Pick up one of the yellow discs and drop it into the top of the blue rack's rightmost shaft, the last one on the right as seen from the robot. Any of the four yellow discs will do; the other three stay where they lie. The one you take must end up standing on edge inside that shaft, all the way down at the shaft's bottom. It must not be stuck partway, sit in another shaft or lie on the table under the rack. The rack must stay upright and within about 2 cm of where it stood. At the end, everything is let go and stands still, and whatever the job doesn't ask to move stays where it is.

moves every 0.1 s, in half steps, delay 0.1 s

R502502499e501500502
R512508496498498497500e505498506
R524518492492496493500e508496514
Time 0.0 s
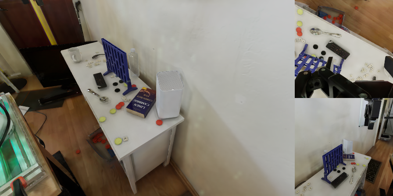C543 R391530414502600503411501546088e349441301

R543532484487494490500e516492523
R561544478482492483500e521490534
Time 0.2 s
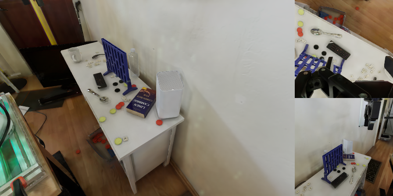C543 R392531413504600501411503545088e349441303

R578554473478488482500e529488544
R591564470473484478500e536486553
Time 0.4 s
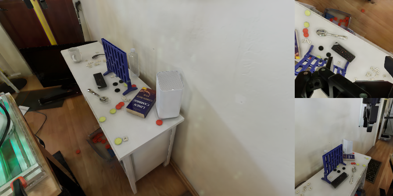C543 R396534412507600497410508543088e350440304

R600570466470482478500e542486561
R607576465468476474500e547488567
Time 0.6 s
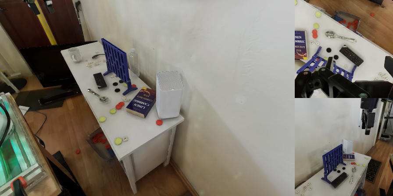C543 R402538409513599490409516539088e353439308

R612582462465472474500e552490574
R613584460463468475500e556492578
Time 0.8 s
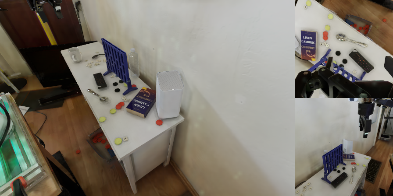C543 R410543406520596482409525533088e356438313

R615588459459464476500e559496583
R615590459459460479500e564502587
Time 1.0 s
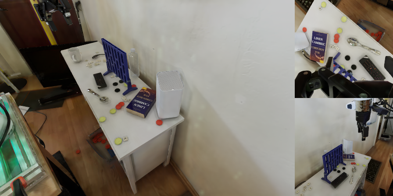C543 R418549402528592474409534523088e360438318

R613594463457456480500e570506590
R609596464457452483500e572512591
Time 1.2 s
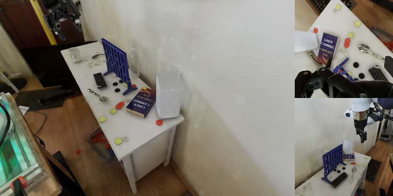C543 R427556399537587467410542510088e364438324

R603600466456448486500e572518591
R594604471454444490500e574526589
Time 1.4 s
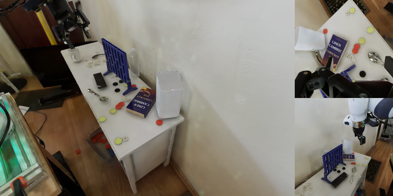C543 R435563395545581462412547494088e369439331

R582606475454440493500e574532589
R571610478456438496500e574538587
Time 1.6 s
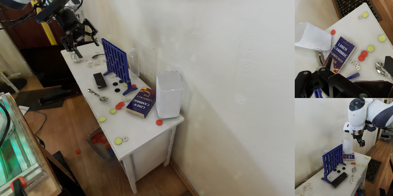C543 R442570392553574459415548476088e375440337

R560616479457438500500e575542581
R550620479460438503500e574548577
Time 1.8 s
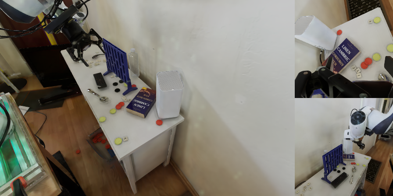C543 R448578390561568460422546458088e380443344

R537622482461438508500e572552573
R524624482463438511500e567554567
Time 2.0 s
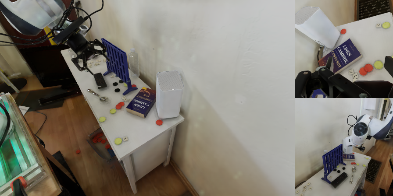C543 R451587388567564463429540442088e386447350

R514622479465440514500e565556561
R503620478468442517500e560558555
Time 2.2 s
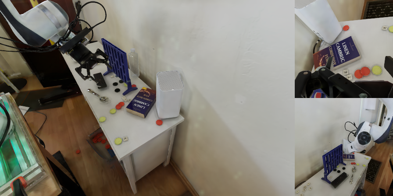C543 R453596387571562468439532428088e391451355

R494616476471446518500e558558549
R486610475473448518500e553556542
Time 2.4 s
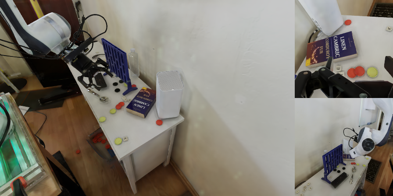C543 R453605385573562473449524417088e395455359

R480604475476452518500e547554537
R476596476477456520500e542550531
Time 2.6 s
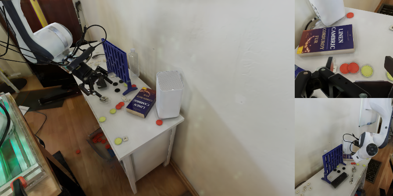C543 R452613383574564478460516410088e399459362

R473584475482462519500e535546526
R474572480483466518500e530538520
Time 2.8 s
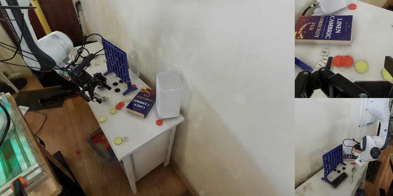C543 R450621381573566482469509405088e402463365

R478558482487472515500e524532514
R482544486490478513500e520524510
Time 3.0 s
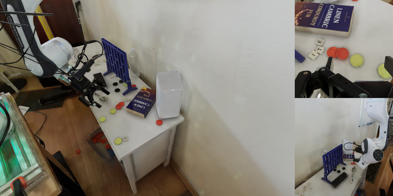C543 R448626379572568486476504403088e404466367

R488528491495484509500e514514505
R496514498496490505500e507506499
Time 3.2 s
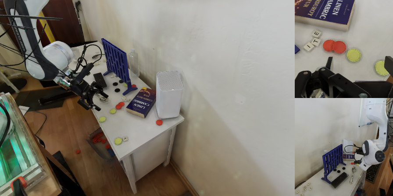C543 R446630378571569487481501402088e406468368

R500506500498494504500
R504500502500494503500
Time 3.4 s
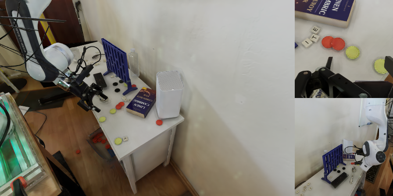C543 R445631377571570488483500401088e406469369

R504500502
R504500502
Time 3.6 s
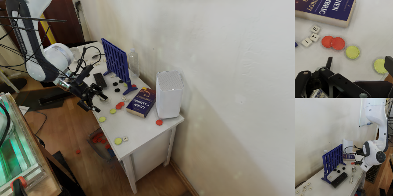C543 R445631378571570488484500401088e406469369

hold
hold
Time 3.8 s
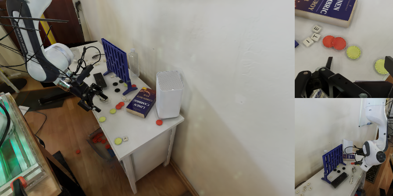C543 R445631378570570489485500401088e406469368

hold
hold
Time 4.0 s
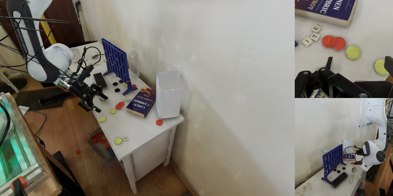C543 R446631377570571489485500401088e407469368

R501496502
R501496502
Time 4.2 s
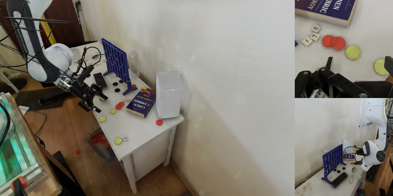C543 R446631377570571489485500401088e407469368

R501496502
R501496502
hold
R519504498500500500460
R535512496500500500460
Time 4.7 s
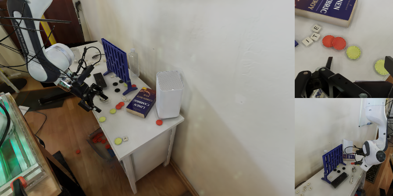C543 R446631378570571490485500401087e407469368

R539514495500502500460
R536522495500502500467
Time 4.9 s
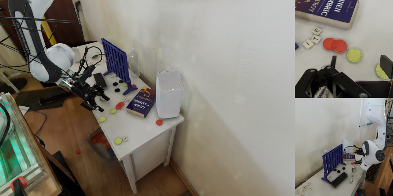C543 R448631378570570490486500401072e407469368

R529530495498502501476
R523534497498500501485
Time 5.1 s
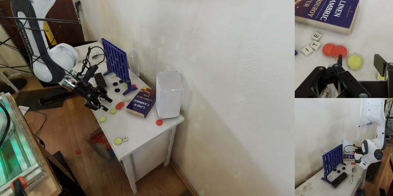C543 R452631377570570490485500401054e408470367

R514534499498500501494
R507534499
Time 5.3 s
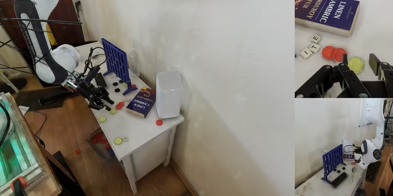C543 R454632377570570490485500401043e410471367

R500536500
R497534500
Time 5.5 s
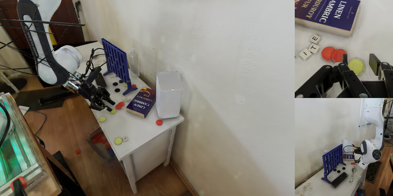C543 R454633377570570490485500401043e410472367

R497534500
R497532500
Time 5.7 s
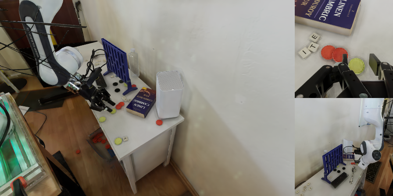C543 R454634377570571489485500401043e411473368

R499530498
R499528498
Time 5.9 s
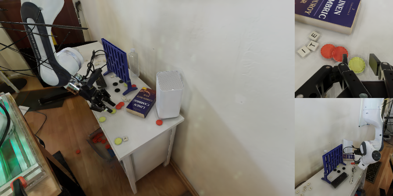C543 R454636377570571489486499401043e411474368

R499524498
R499522498
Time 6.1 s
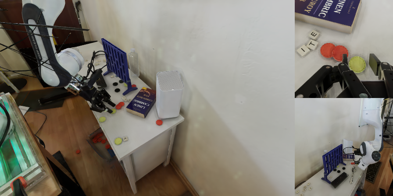C543 R454636377570571489486499401043e412475369

R499518498
R499518498
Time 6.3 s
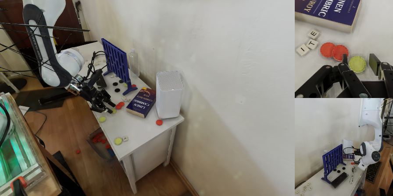C543 R454637377570571489486499401043e412475369

R499516498
R498516497
R498514497
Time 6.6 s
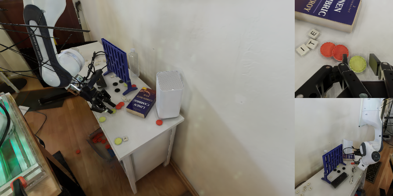C543 R454637377570571489486499401043e412475369

R499510498
R500506500
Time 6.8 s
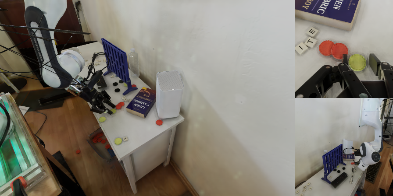C543 R454639377569571489485499401043e412476369

hold
R501496502
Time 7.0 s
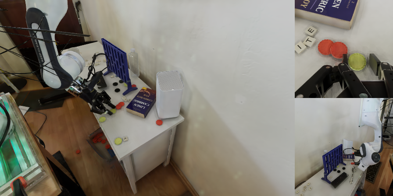C543 R454639377569571489485499401043e413477370

R500496503
R500496503
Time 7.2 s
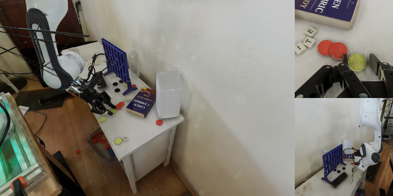C543 R454639377570571489485500401043e413477370

R498496504
R498496501
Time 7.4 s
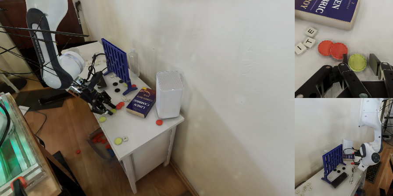C543 R454639377570571489485500401043e413477370

hold
hold
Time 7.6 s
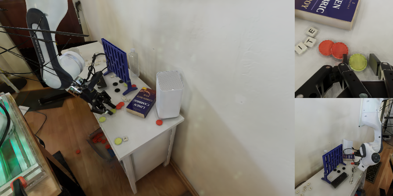C543 R454639377570571489485500401043e413477370

hold
R499496498500500500460
R499496498500500500460
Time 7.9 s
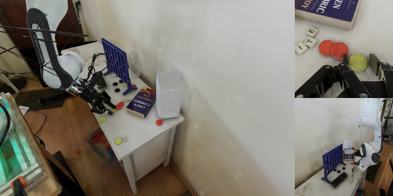C543 R454639377570571489485500401042e413477370

R499496498500500500460
R499496498500500500468
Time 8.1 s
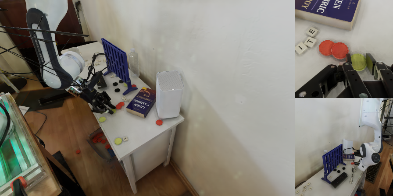C543 R454639377570571489485500401031e413477370

R499496498500500500470
R499496498500500500470
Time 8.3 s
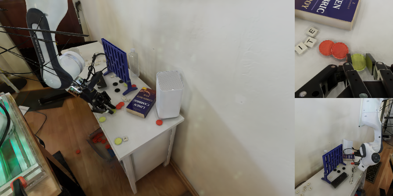C543 R454639377570571489485500401030e413477370

R499496498500500500470
hold
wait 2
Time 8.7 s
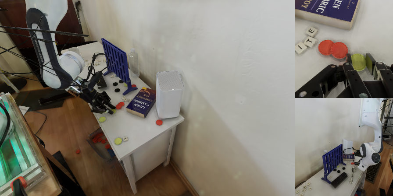C543 R454639377570571489485500401030e413477370

hold
R501482502501502502490
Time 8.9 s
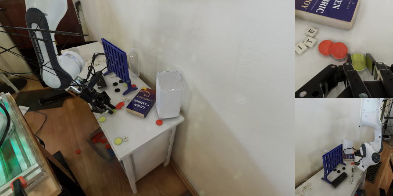C543 R454639377570571489485500401030e413477370

R501466502
R498444504511512504490
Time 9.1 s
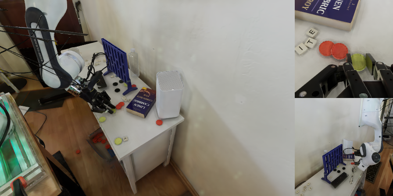C543 R454638377570570489485500401030e412476369

R495426504519520508490
R492416506529530511490
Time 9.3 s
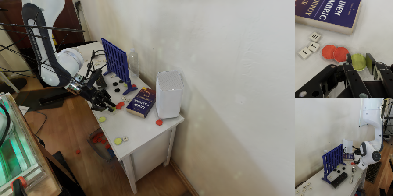C543 R455635378570570490484503401030e411473368

R489410506533538513490
R489412509535542513490
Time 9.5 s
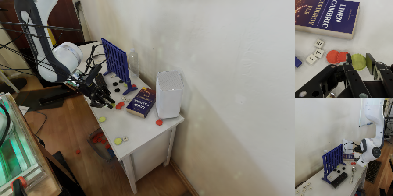C543 R455629379569572491477510403030e409468363

R487418513537542515490
R485426517538542516490
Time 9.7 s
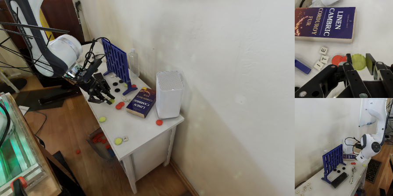C543 R455623380566575491468518407030e407462358

R486432518538542516490
R487436520538542513490
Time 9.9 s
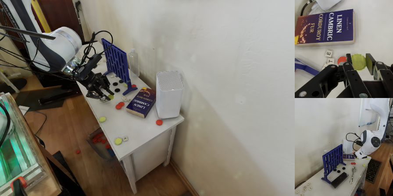C543 R454617381563577493458525413030e404457354

R488440524538542513490
R488444527538542513490
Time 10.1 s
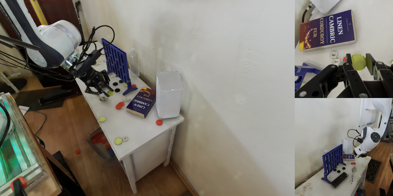C543 R454613382560580494449532420030e402454350

R489446529539542515490
R490448530539542515490
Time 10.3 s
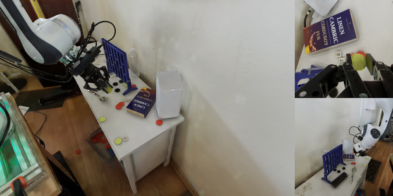C543 R454609384558582496441538429030e400451347

R492450532539542515490
R493450533539542515490
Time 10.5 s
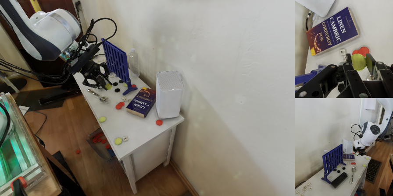C543 R453605386555584498433543439030e398449344

R494452535541540514490
R495454536541540514490
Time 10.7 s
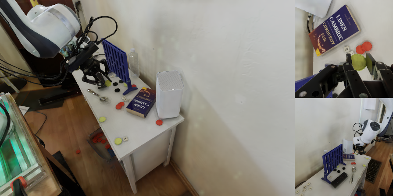C543 R453602387552585501426546450030e396447342

R497454535541540514490
R498456537540542512490
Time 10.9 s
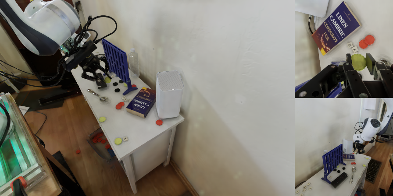C543 R453598390550586506420549465030e394446340

R498456540540542512490
R499456541541540514490
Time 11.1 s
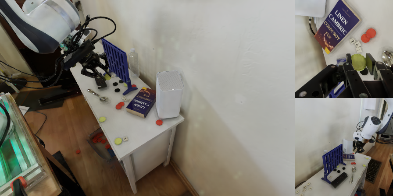C543 R453596391549587508417549475030e393445338

R500456543541540514490
R506458544541540514490
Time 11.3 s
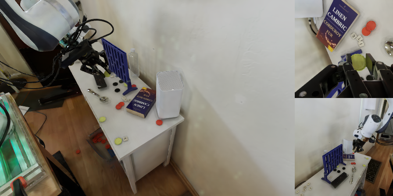C543 R452593393548587512414549489030e391444337

R508458547541540514490
R511458550541538511490
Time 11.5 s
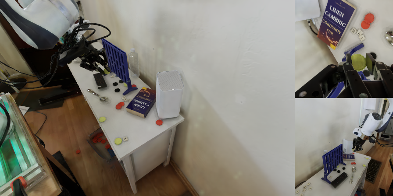C543 R452591395546587515412547503030e390444336

R514458550541536511490
R516458551541536511490
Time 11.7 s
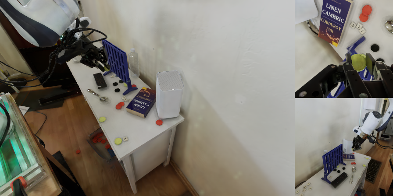C543 R452588398546587519411544516030e389443335

R518458552541536511490
R520460553541536511490
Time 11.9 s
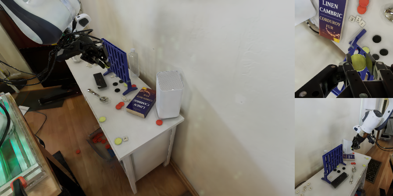C543 R452586400546586522413539529030e389443335

R520460553541536511490
R522460554543536513490
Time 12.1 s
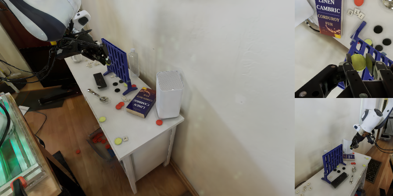C543 R453583403547584526415534541030e388443334

R522460554543536513490
R526460556543536513490
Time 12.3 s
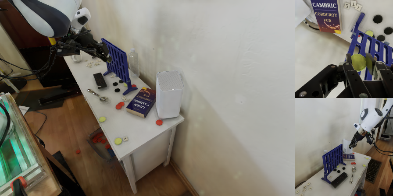C543 R454581405548582530419528552030e388443334

R527460555541536514490
R530460555538534513490
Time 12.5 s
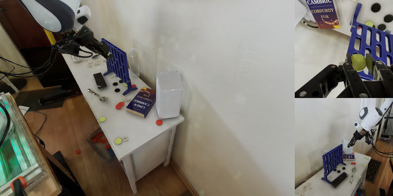C543 R455579408549580534424520562030e388443335

R533462553537534512490
R530470545529524511490
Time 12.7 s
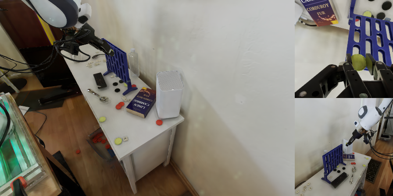C543 R457576411551578536430512571030e388443335

R527478538520516507490
R524484532514508505490
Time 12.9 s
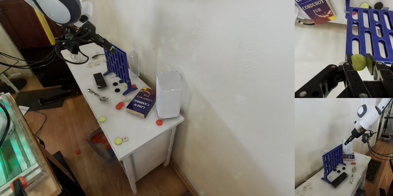C543 R459574413552577538435506576030e388442335

R522488528509506505490
R522490528508504504490
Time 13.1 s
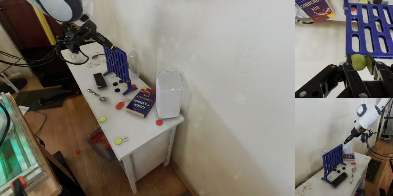C543 R460573414552576539437504577030e388442335

R517494525506504505490
R513498523504502505490
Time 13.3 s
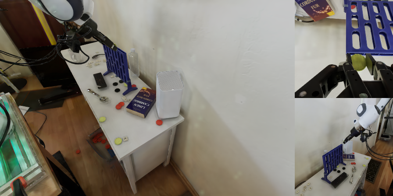C543 R461572415553575540438503578030e388442335

R509502521504500505490
R509502521
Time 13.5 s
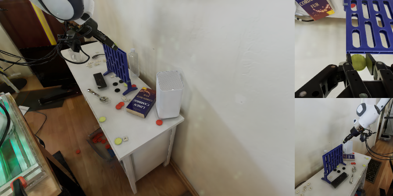C543 R461571415553575540438502578030e388442335

R507502519
R507502519
R506504518
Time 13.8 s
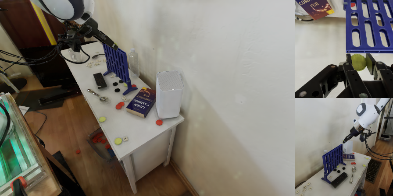C543 R462571416553575540438502579030e388443335

R503506513
R501506507
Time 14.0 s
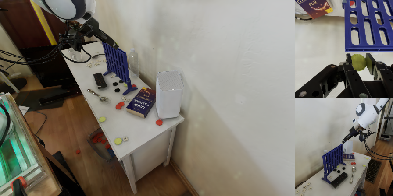C543 R462571417553575541438501578030e389443335

R500504503
hold
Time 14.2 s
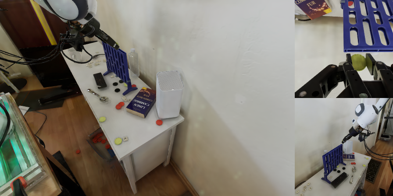C543 R462572418552575541438500578030e390443336

hold
hold
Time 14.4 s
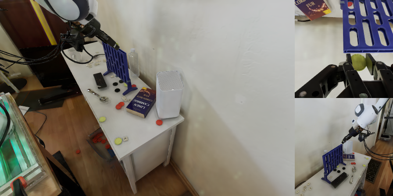C543 R462572418551576541438500578030e391444336

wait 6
R508500504
R517502512
R525504519
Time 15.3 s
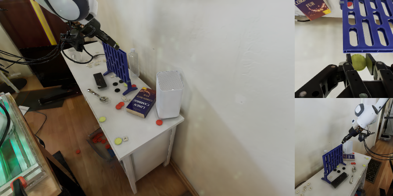C543 R462572418551575541438499578030e391444336

R530508522
R530516520
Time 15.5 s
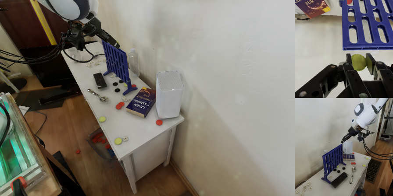C543 R464571419552575541438499579030e391444336

R528522516
R521526511
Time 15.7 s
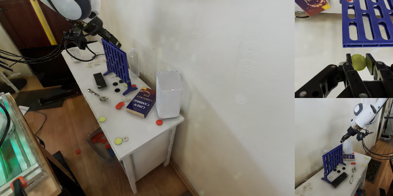C543 R465571420552575542438499579030e392444336

R515526509
R512524506
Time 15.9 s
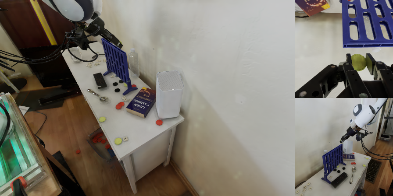C543 R466572421551575542438499579030e394445337

R511524504
R511522504
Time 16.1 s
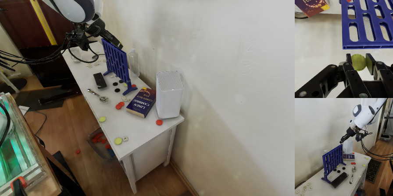C543 R466573421551575541438499579030e395445337

R511522504
R512520503
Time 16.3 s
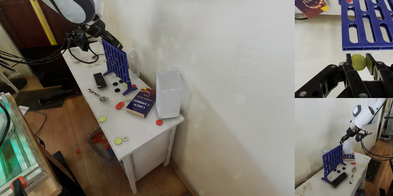C543 R466573421551576541438498579030e395446337

R512520503
R512518503
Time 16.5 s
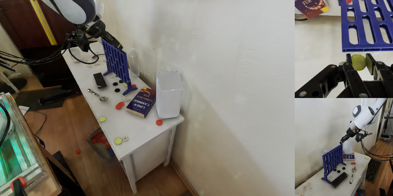C543 R466574421550576541438498579030e396446337

R512518503
R512516503
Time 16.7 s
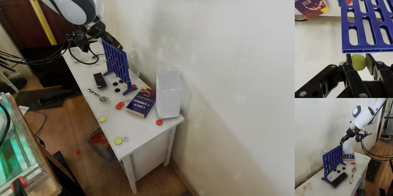C543 R466574421550576541438498579030e396446338

R514516505
R514516505
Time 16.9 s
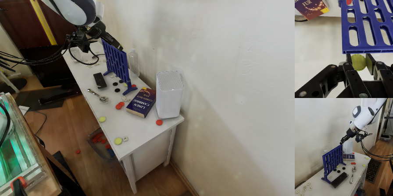C543 R466575421550576541438498579030e396446338

R514516505
R512518503
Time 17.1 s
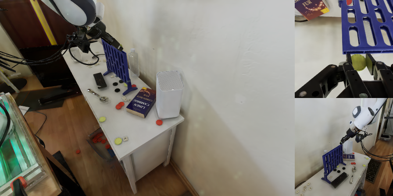C543 R466575421550576541439498579030e396446338

R511518504
R512516506
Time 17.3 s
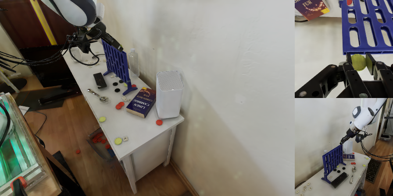C543 R466576421550576541438498579030e397446338

R512514506
R512512506
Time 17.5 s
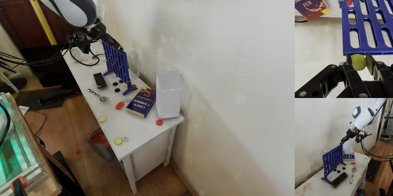C543 R466576421550576541438499579030e397447338

R512510506
R511510504
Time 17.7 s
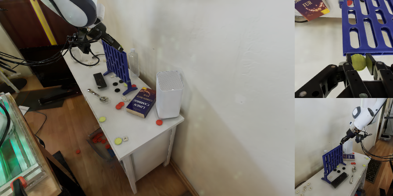C543 R466576421550576541438499579030e397447338

R509510505
R505508504
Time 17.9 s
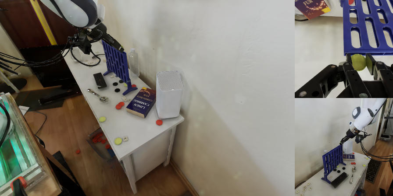C543 R467577421551576541438500578030e398447338

R502504503
hold
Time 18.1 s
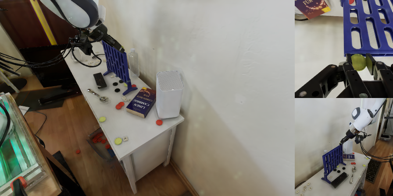C543 R467577422551576541438500578030e398447339

hold
hold
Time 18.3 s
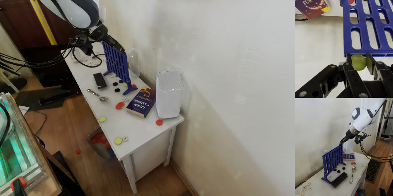C543 R468578422551575541438500578030e399448339

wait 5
R499498498499502498516
R499498498499502498516
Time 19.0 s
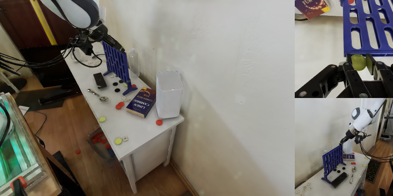C543 R468578422551575541438500578030e399448339

R499498498499502498516
R499498498500502500510
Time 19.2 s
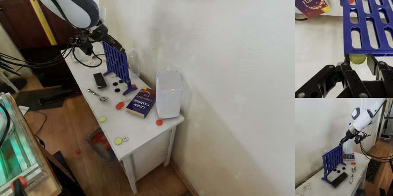C543 R468578422552575541438500578040e399448339

hold
R499498496
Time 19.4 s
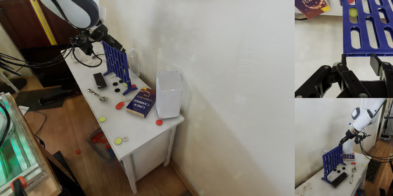C543 R468578422552575541438500578046e399448339

R499498496
R499498496
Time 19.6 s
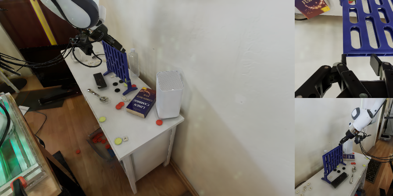C543 R468578422552575541438500579046e399448339

R499498496
R499498496
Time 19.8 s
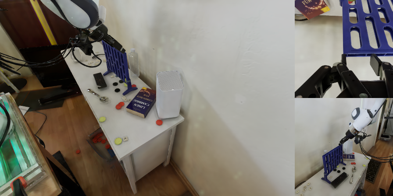C543 R468578422552575541439499579046e399448339

hold
hold
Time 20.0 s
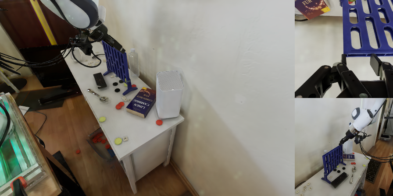C543 R468578422552575541439499579046e398448339

R485480487494498505540
R468460474490498510540
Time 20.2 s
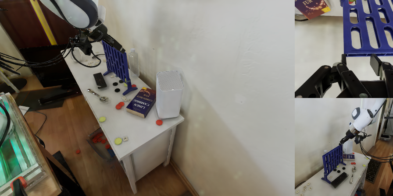C543 R468577422552576540439500579047e398447339

R452448467488498514540
R450440465490496513531
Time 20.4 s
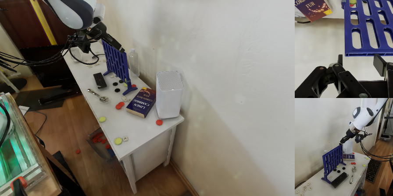C543 R466576420550578537440501580061e395446338

R447442470491496512523
R450450471493494510514
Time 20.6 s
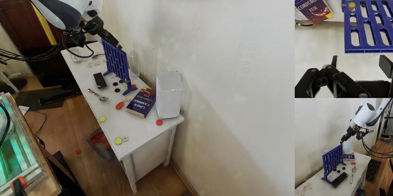C543 R463571418548581535440501580078e390444336

R458460469495494509505
R468474474496494505500
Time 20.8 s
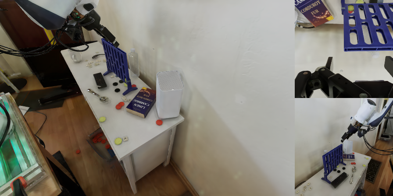C543 R461568417545583533440501580088e385441333

R479484483500494503500
R488492494501494502500
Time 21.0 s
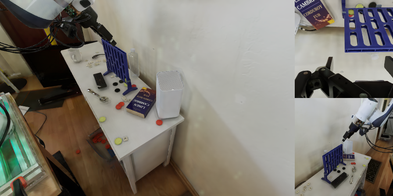C543 R459566414544584532440501580088e381440330

R494496502
R497496510503494500500
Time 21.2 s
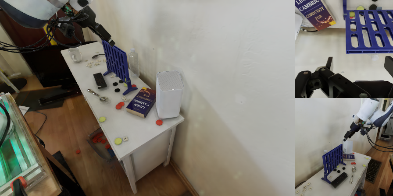C543 R458565413544584531440502580088e380440329

R497496512503494500500
R499496511
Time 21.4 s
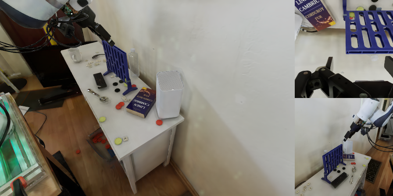C543 R457565413544584532439501579088e379440329

R501498507
R502500506
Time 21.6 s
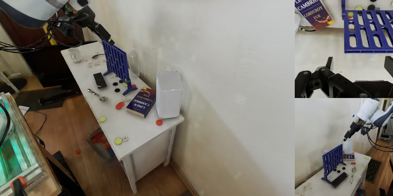C543 R457565413543584533438501579088e379440329

R502500503
R504502502
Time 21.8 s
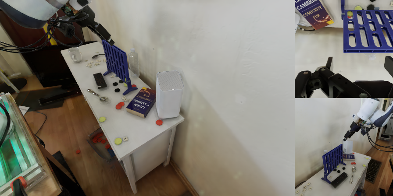C543 R457565414543584533438501578088e379440329

R504502502
R504502502
R504502502
R504502502
R504502502
R501502502
R501504502
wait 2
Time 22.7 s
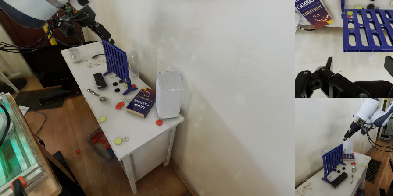C543 R457565414543584533438501578088e380440329

hold
hold
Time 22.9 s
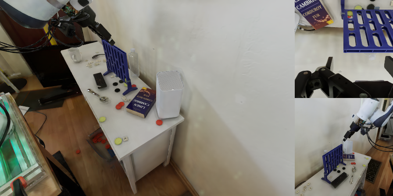C543 R457565414543584533438501578088e380440329

hold
hold
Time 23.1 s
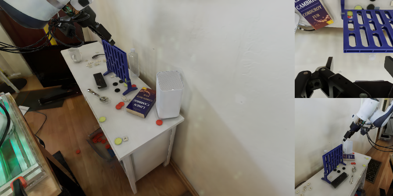C543 R458565414543584533438501578088e380440330

hold
hold
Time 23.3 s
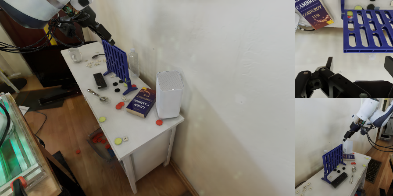C543 R458565414543584533438501578088e380440330

hold
hold
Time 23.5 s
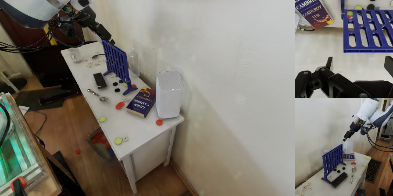C543 R458565414543584533438501578088e380440330

hold
hold
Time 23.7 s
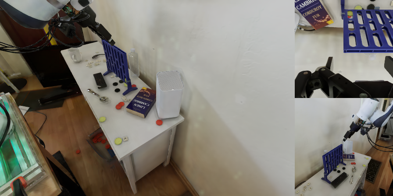C543 R458565414543584533438501578088e380440330

hold
hold
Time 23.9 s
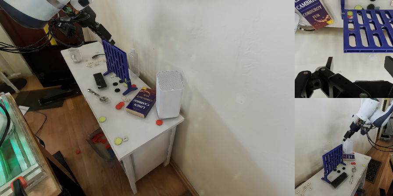C543 R458565414543584533438501578088e380440330

hold
hold
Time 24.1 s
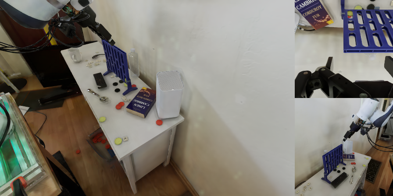C543 R458565414543584533438501578088e380440330

done
